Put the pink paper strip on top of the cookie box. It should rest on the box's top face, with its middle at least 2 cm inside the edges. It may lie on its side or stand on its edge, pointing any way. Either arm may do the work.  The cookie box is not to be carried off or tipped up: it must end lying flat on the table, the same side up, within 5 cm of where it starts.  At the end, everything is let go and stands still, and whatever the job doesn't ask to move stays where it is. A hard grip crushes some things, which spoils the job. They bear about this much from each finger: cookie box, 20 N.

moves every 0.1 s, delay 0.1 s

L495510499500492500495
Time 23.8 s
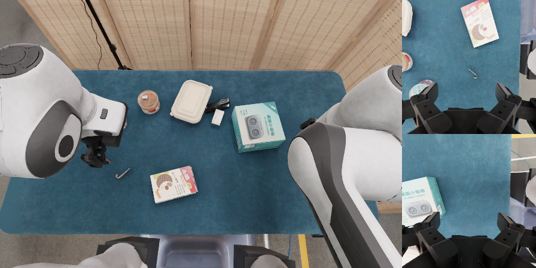C568 R568641288498600499490498400085e559556171 L444642297500600500491500400085e435557179

L490519498499484500495
L485533497499479500489
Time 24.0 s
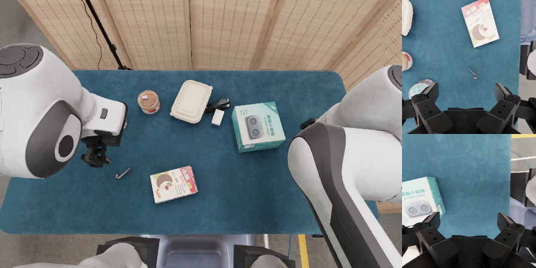C568 R568641288498600499490498400085e559556171 L444642297500600500494500400081e435556179

L482545496499478500492
L483547495499480501495
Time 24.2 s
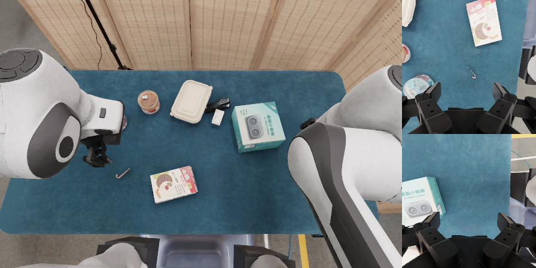C568 R568641288498600499490498400085e559556171 L441645297500600500504500400074e436556180

L485550494498480501491
L486550494499480501491
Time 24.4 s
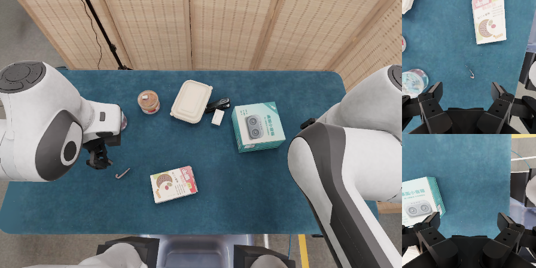C568 R568641288498600499490498400085e559556171 L439652296500600499513499401070e437555182

L488546495499481501495
L489548495499481500492
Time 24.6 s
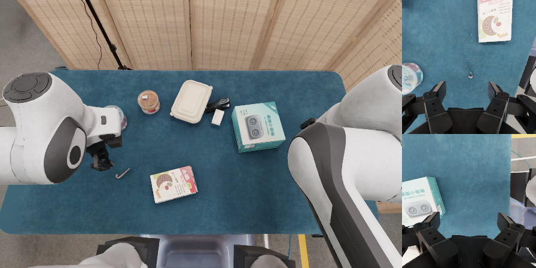C568 R568641288498600499490498400085e559556171 L437657296500600499520499402063e438554183

L489549496499480500492
L490546496499481500495
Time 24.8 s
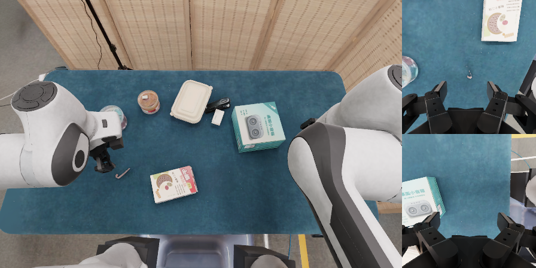C568 R568641288498600499490498400085e559556171 L435663296500600498529499404060e439553187

L491549495499480500491
L492550496498479500491
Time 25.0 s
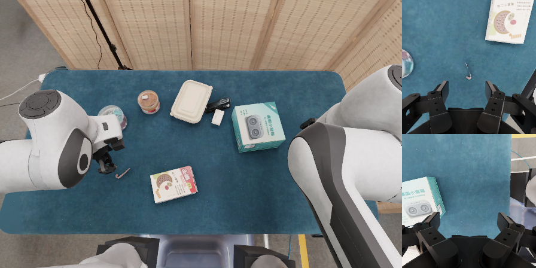C568 R568641288498600499490498400085e559556171 L433671295500600498539498408053e440551192

L493548496498481500495
L494548496498481500492
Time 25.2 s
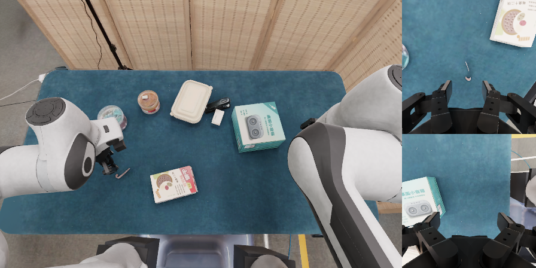C568 R568641288498600499490498400085e559556171 L432677295500600498548498412045e440550197

L495546496498482500492
L496543496498483500495
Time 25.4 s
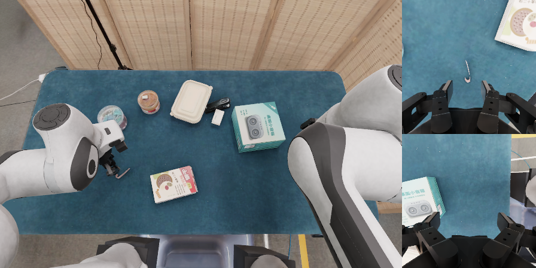C568 R568641288498600499490498400085e559556171 L430684295500600497555498417040e440549204

L497537496499486500500
L498531497499490500500
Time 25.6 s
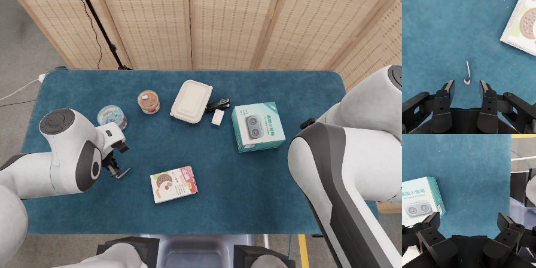C568 R568641288498600499490498400085e559556171 L430689295500600497562497421038e439548210

L499526497499494500500
L500522497499496500500
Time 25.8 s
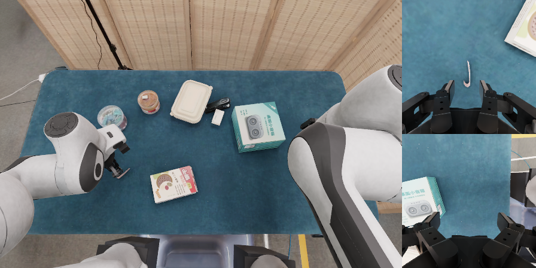C568 R568641288498600499490498400085e559556171 L429693294500600496565497424038e438548216

L500518497
L500516497
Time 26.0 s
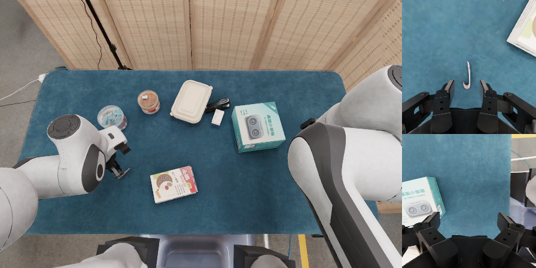C568 R568641288498600499490498400085e559556171 L429696294500600496565497425038e438548219

L500515497
L500514497
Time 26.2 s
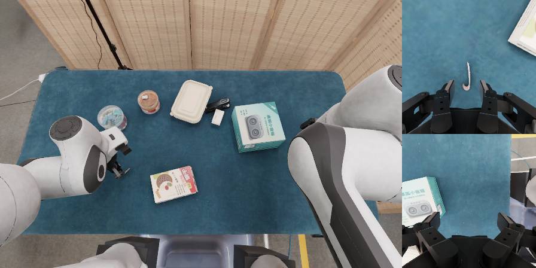C568 R568641288498600499490498400085e559556171 L429697294501600496566497425038e438548221

L500514497
L500512497
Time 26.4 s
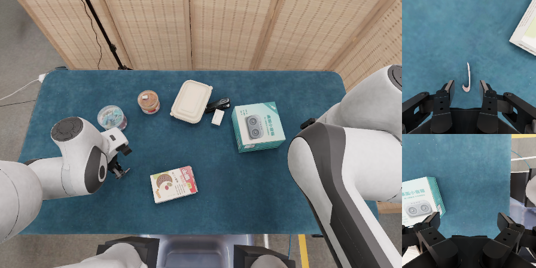C568 R568641288498600499490498400085e559556171 L429699294501600496566497425038e437548223

L500509497
L500506498
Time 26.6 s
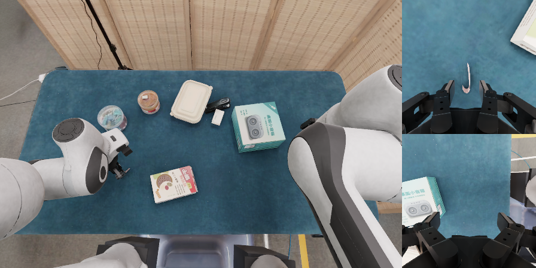C568 R568641288498600499490498400085e559556171 L429700294501600496566496425038e437549225

L499504498
L499504498
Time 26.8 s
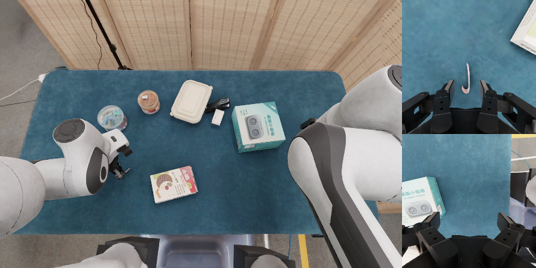C568 R568641288498600499490498400085e559556171 L429701294501600496566496425038e437549226

L499503498
L500503498
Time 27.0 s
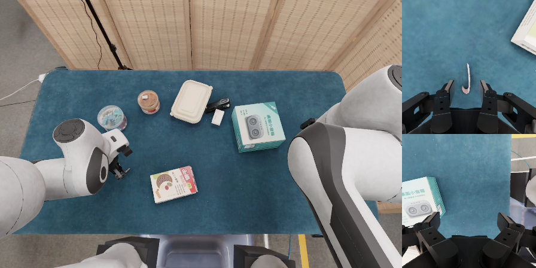C568 R568641288498600499490498400085e559556171 L429701294501600496566496425038e437549226

L500503498
L500502498
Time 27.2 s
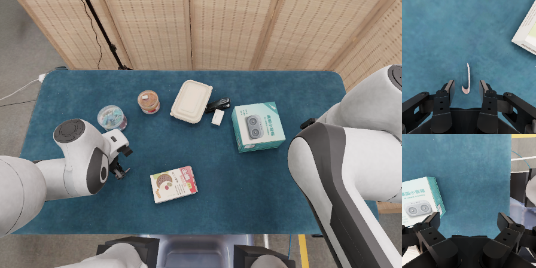C568 R568641288498600499490498400085e559556171 L429701294501600496567496426038e437549226

hold
hold
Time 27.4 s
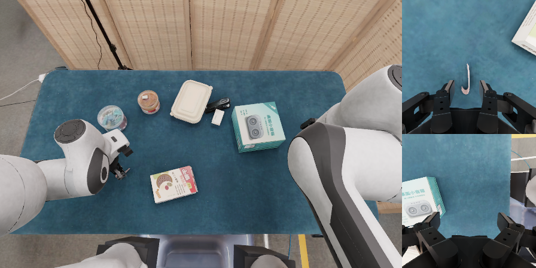C568 R568641288498600499490498400085e559556171 L429702294501600496567496426038e437549227

hold
hold
hold
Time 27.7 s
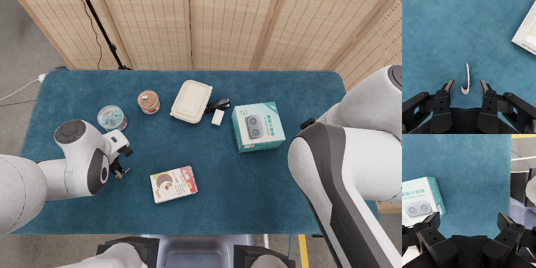C568 R568641288498600499490498400085e559556171 L429702294501600496567496426038e437549227

hold
L501509500
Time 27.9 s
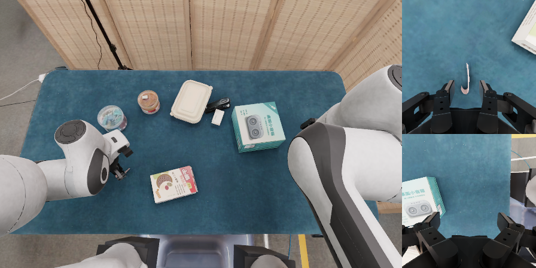C568 R568641288498600499490498400085e559556171 L429702293501600496567496426038e437549227

L501518499
L502525498
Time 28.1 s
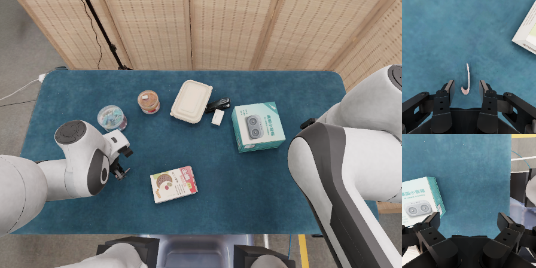C568 R568641288498600499490498400085e559556171 L429703294500600496567497426038e437549228

L503529498
L502525499
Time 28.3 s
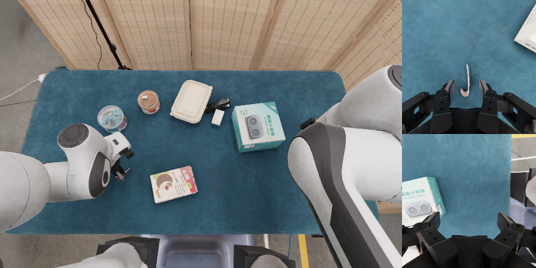C568 R568641288498600499490498400085e559556171 L429705293500600497567498426038e436550231

L502520501
L500513502
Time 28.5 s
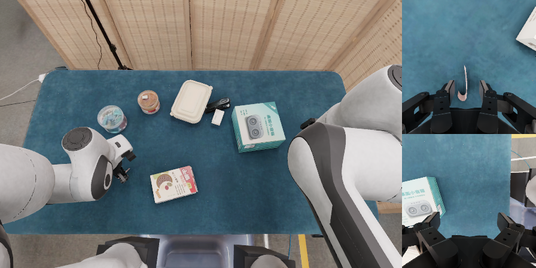C568 R568641288498600499490498400085e559556171 L430709292500600496567497426038e435551236

L499507504
L499503506
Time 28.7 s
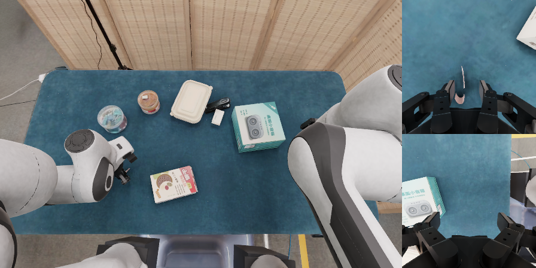C568 R568641288498600499490498400085e559556171 L430711292500600496567497426038e434551238

L498501507
L498501507500499500462
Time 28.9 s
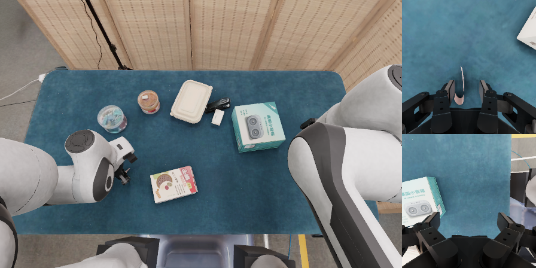C568 R568641288498600499490498400085e559556171 L430711292500600496567497426038e434552239

L498501505500499500462
L499502502500499500466
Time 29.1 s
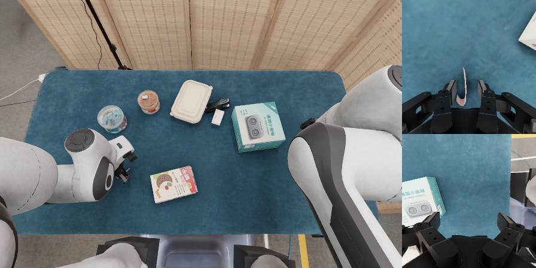C568 R568641288498600499490498400085e559556171 L430711292500600496567497426034e434552239

L499502500499500500476
L499501500499500500485
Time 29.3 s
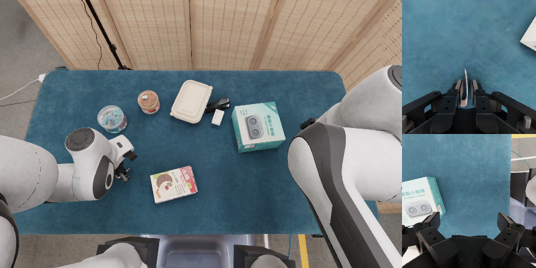C568 R568641288498600499490498400085e559556171 L430711293500600496567497426010e434552240

L499500500500500500495
hold
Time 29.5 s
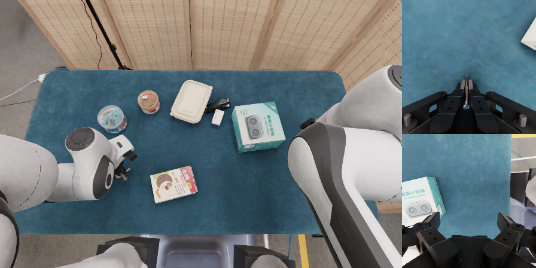C568 R568641288498600499490498400085e559556171 L430711293500600496567497426003e434552240

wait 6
L501494499
L501487499
L503473499
L505460499
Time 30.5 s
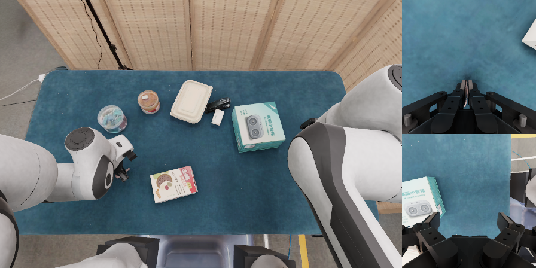C568 R568641288498600499490498400085e559556171 L430711293500600496568497426002e434552239

L511453500
L516450501
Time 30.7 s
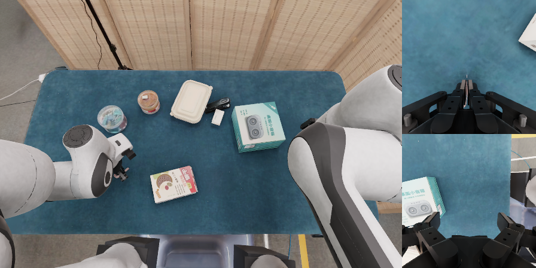C568 R568641288498600499490498400085e559556171 L430708293500600495568496427002e435551235

L519459499
L520469497
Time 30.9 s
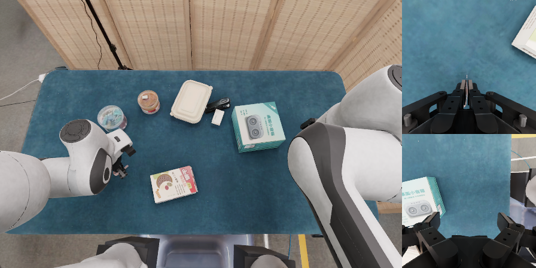C568 R568641288498600499490498400085e559556171 L431702294500600495568497426002e437549227

L516481495
L511489493
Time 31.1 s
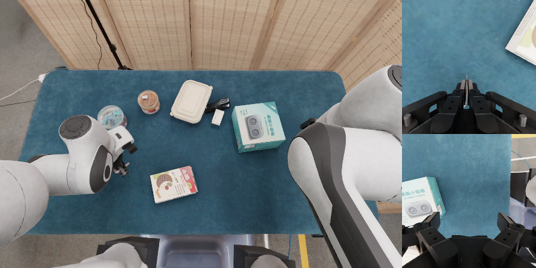C568 R568641288498600499490498400085e559556171 L433698295500600496567497426002e438548222

L507494492
L506495492
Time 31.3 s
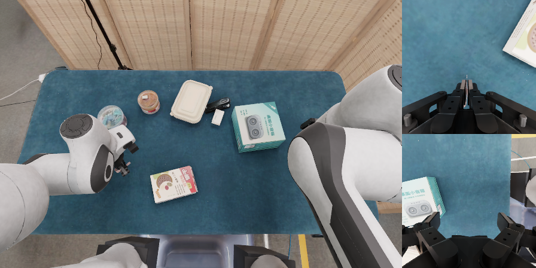C568 R568641288498600499490498400085e559556171 L434696295499600496566498425002e439548220

L506495493
L506495493
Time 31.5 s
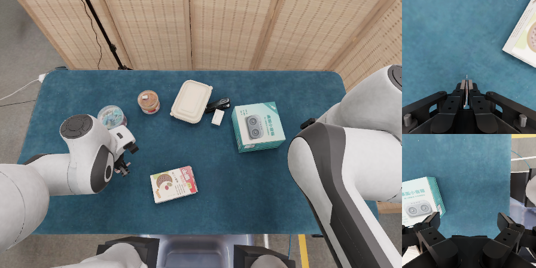C568 R568641288498600499490498400085e559556171 L434697295499600496566498425002e439548220

L505495494
L503495496
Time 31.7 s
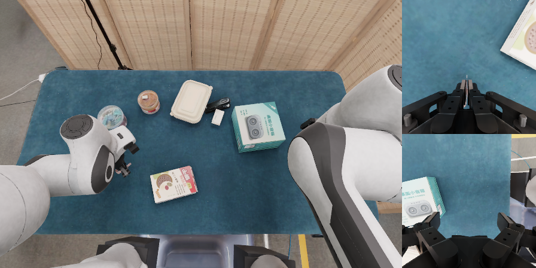C568 R568641288498600499490498400085e559556171 L435696294500600496567497426002e439548219

L501496498
L500498499
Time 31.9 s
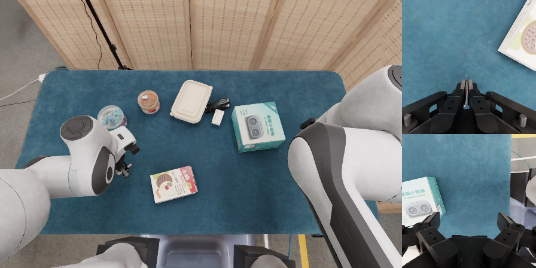C568 R568641288498600499490498400085e559556171 L436696294500600496567497426002e440548218

hold
hold
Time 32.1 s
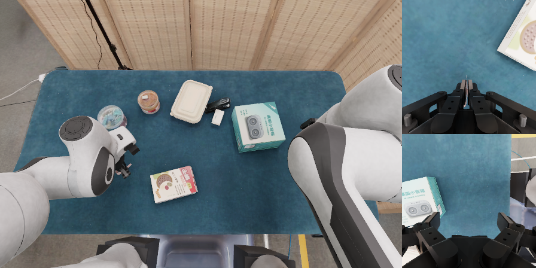C568 R568641288498600499490498400085e559556171 L436695293500600497568497426002e440548216

hold
L500502501
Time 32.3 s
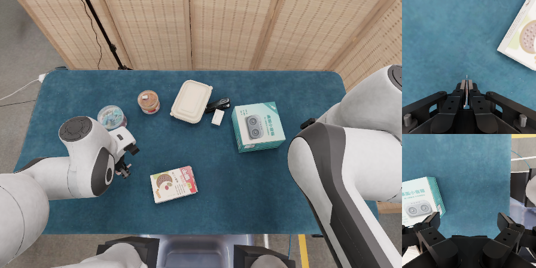C568 R568641288498600499490498400085e559556171 L436695293500600497568497426002e440548216

L500501501
L500501501
L500501501
L500501501
L500501501
L500501501
L500501501
L500501501
L500501501
L500501502
L500501502
L500500502
L500500503
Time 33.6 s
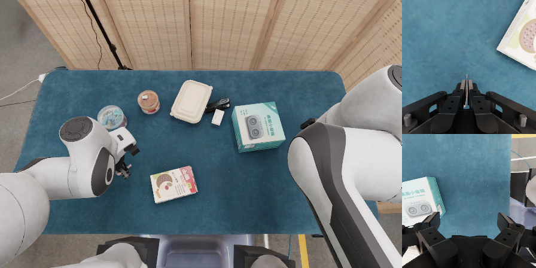C568 R568641288498600499490498400085e559556171 L436695293500600496567497426002e440548216

L500500503
L499500502
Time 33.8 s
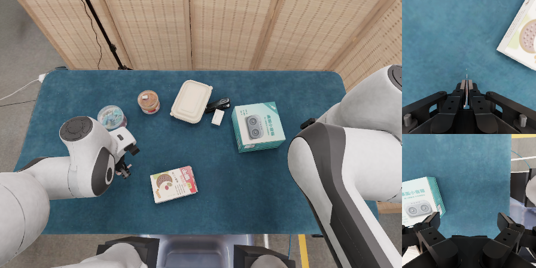C568 R568641288498600499490498400085e559556171 L436695293500600496567497426002e440548217

hold
hold
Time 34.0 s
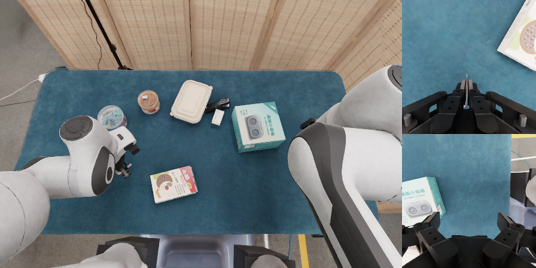C568 R568641288498600499490498400085e559556171 L436695293500600496567497426002e440548217

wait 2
L510497498
L521493496
L535491493
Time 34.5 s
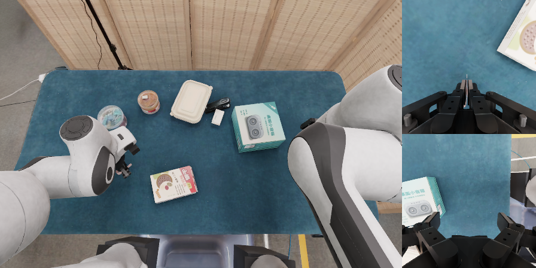C568 R568641288498600499490498400085e559556171 L436695294500600496567497426002e440548217

L545488490
L547486488501499502497
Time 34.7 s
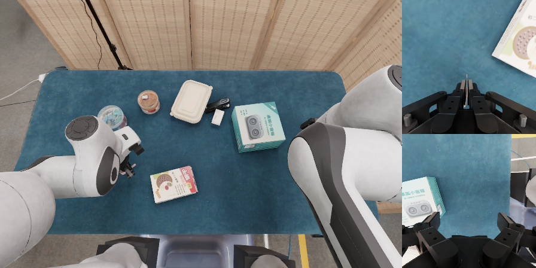C568 R568641288498600499490498400085e559556171 L441695293501600496566496425002e440548216

L547487486501498502497
L546488485502498502497
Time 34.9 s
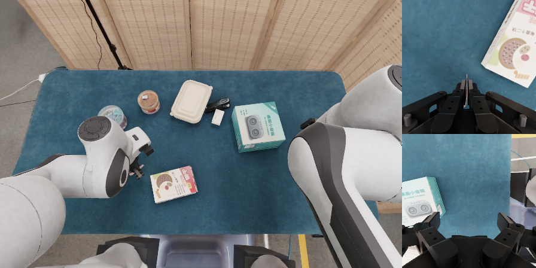C568 R568641288498600499490498400085e559556171 L447694293501600496566496425002e441548215

L543490484501497502497
L543493483501497502497
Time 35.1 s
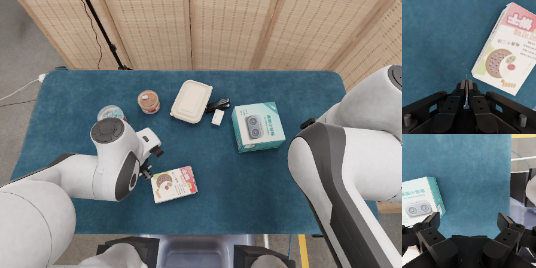C568 R568641288498600499490498400085e559556171 L456693291501600497565497424002e443548212

L543495483501497502497
L542497485501497502497
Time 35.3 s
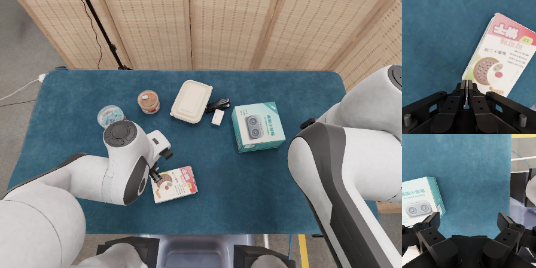C568 R568641288498600499490498400085e559556171 L463692289500600497566497425002e443548211

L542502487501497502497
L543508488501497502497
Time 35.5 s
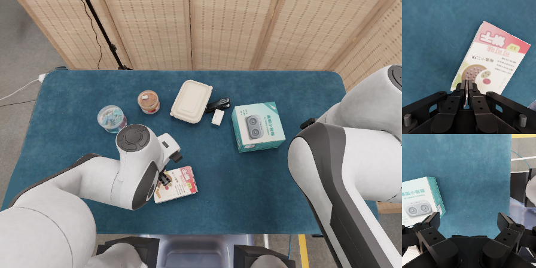C568 R568641288498600499490498400085e559556171 L468692288500600497566498425002e444548210

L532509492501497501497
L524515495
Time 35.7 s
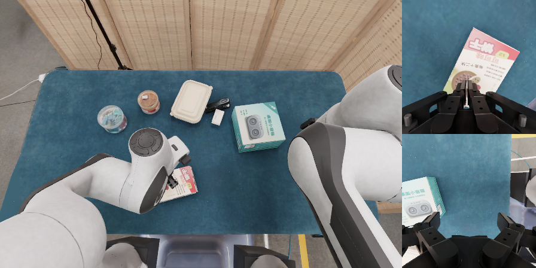C568 R568641288498600499490498400085e559556171 L474693286499600498566499425002e445549210

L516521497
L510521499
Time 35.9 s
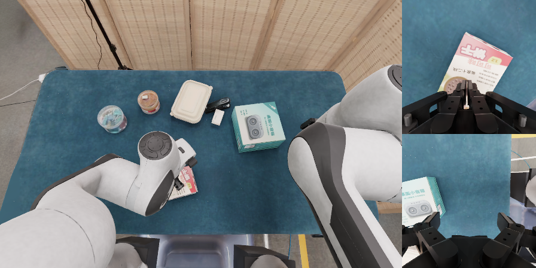C568 R568641288498600499490498400085e559556171 L478694285499600498566499425002e446549212

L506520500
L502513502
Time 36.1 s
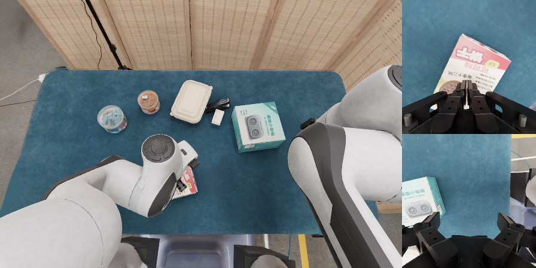C568 R568641288498600499490498400085e559556171 L480697284499600498566499425002e447549216

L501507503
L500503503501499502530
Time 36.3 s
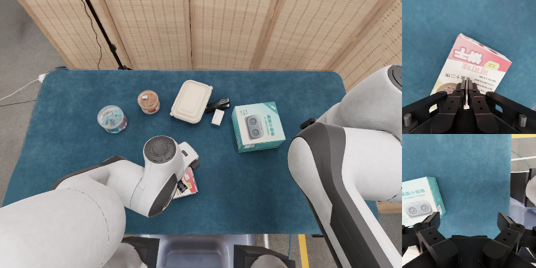C568 R568641288498600499490498400085e559556171 L481700284500600497567498425002e448549220

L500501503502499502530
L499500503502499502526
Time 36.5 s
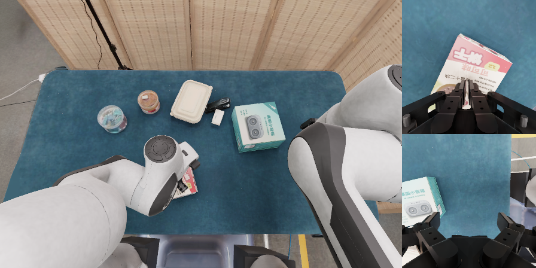C568 R568641288498600499490498400085e559556171 L481700284500600496567498425006e448549221

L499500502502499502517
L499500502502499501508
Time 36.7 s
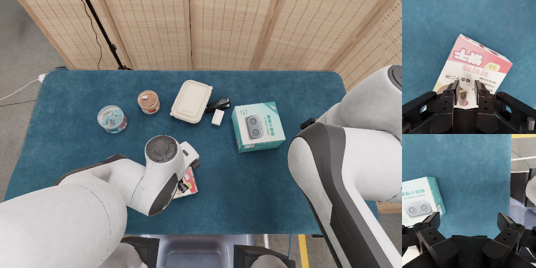C568 R568641288498600499490498400085e559556171 L481700284499600497567498425024e448549221

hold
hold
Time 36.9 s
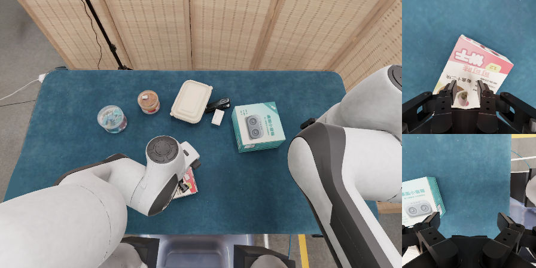C568 R568641288498600499490498400085e559556171 L481700284498600498567499426032e448549221

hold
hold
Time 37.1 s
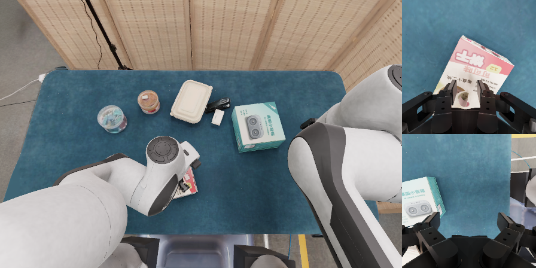C568 R568641288498600499490498400085e559556171 L481700285498600498567500426032e448549221

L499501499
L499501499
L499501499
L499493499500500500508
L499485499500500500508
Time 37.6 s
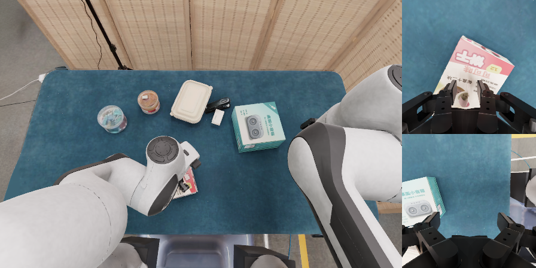C568 R568641288498600499490498400085e559556171 L481700285498600498567500426033e448549222

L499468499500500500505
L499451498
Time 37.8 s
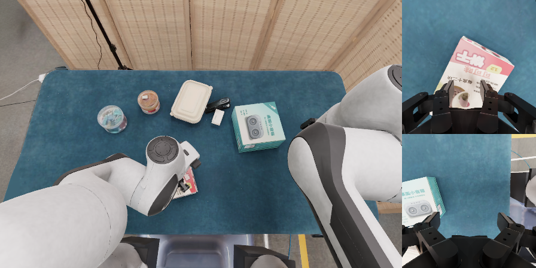C568 R568641288498600499490498400085e559556171 L481699285498600499568500426040e448549220

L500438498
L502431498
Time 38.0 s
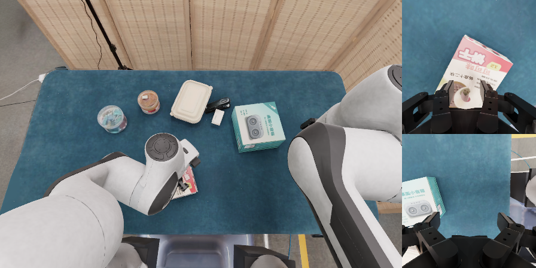C568 R568641288498600499490498400085e559556171 L480695285497600498568501427040e447549214

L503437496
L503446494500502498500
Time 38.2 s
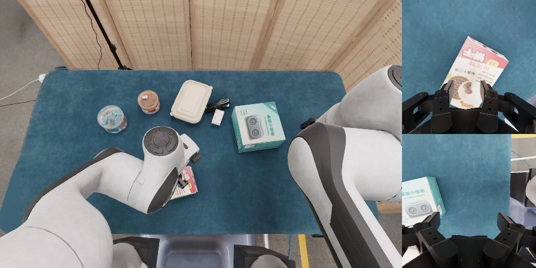C568 R568641288498600499490498400085e559556171 L480689286496600499569502427040e446549207

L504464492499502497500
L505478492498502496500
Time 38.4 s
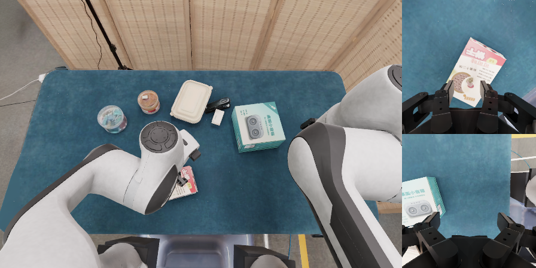C568 R568641288498600499490498400085e559556171 L480679287495600501569504427040e444550197

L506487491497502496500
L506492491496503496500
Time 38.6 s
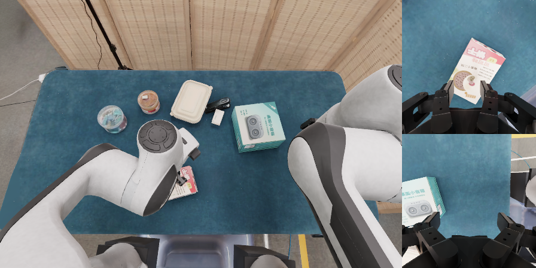C568 R568641288498600499490498400085e559556171 L479677287495600502569505428040e443551194

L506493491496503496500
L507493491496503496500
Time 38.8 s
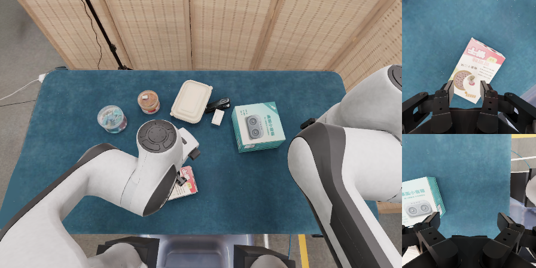C568 R568641288498600499490498400085e559556171 L479677286495600501569504427040e443551193

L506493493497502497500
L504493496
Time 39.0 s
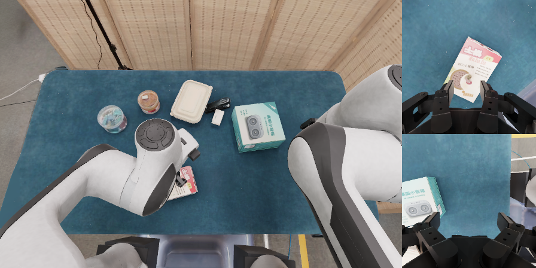C568 R568641288498600499490498400085e559556171 L480677285497600499568502427040e442551193

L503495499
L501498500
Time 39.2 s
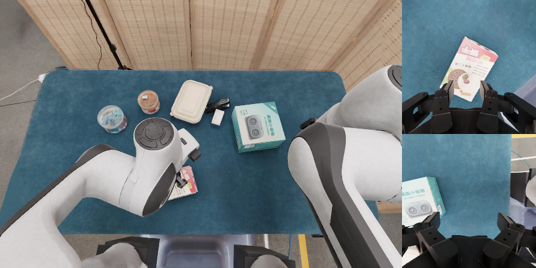C568 R568641288498600499490498400085e559556171 L481675284498600498567500426040e441551192

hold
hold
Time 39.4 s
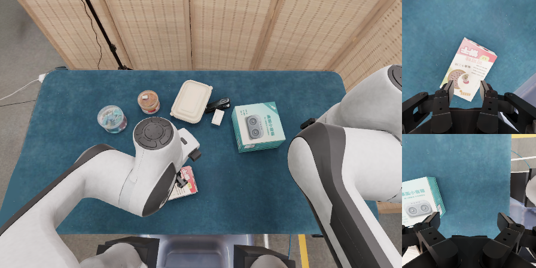C568 R568641288498600499490498400085e559556171 L481675284498600499567500426040e441552191

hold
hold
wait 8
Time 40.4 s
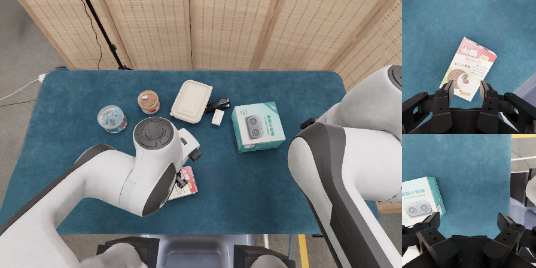C568 R568641288498600499490498400085e559556171 L481675284498600498567500426040e441552192

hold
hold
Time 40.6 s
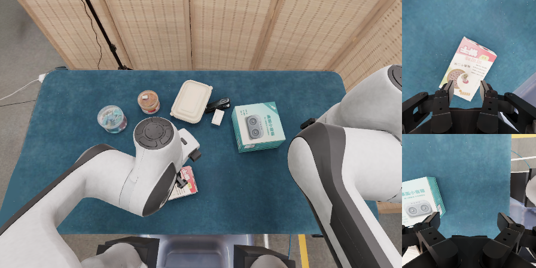C568 R568641288498600499490498400085e559556171 L481675284498600498567500426040e441551192

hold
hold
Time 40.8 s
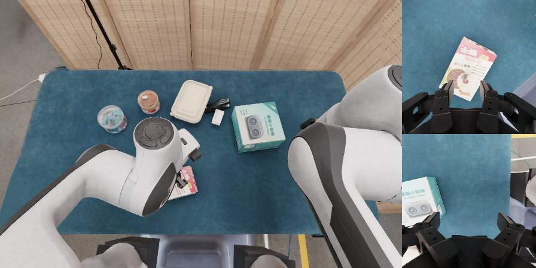C568 R568641288498600499490498400085e559556171 L481675284498600498567500426040e441551192

hold
hold
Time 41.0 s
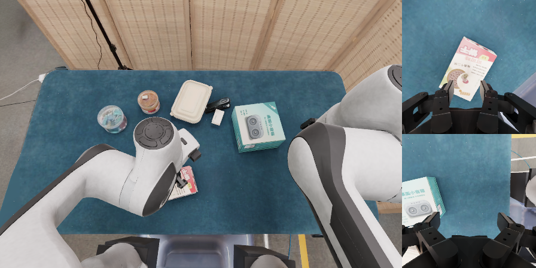C568 R568641288498600499490498400085e559556171 L481675284498600498567500426040e441551192

hold
hold
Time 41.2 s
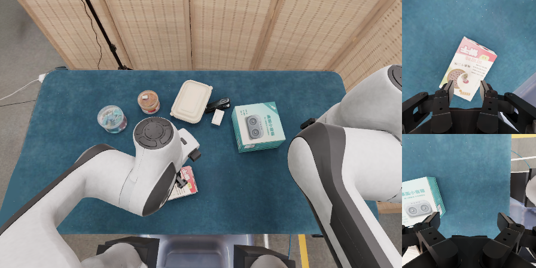C568 R568641288498600499490498400085e559556171 L481675284498600498567500426040e441551192

hold
hold
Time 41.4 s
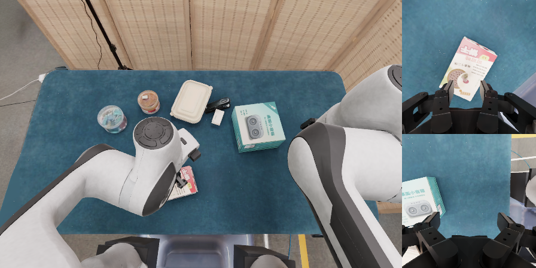C568 R568641288498600499490498400085e559556171 L481675284498600498567500426040e441551192

hold
hold
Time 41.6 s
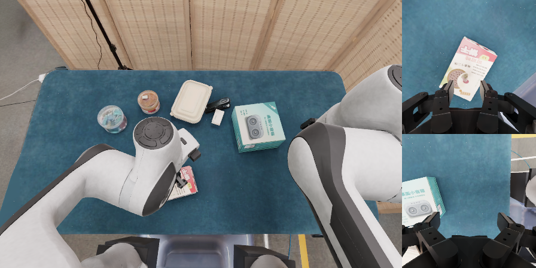C568 R568641288498600499490498400085e559556171 L481675284498600498567500426040e441551192

done
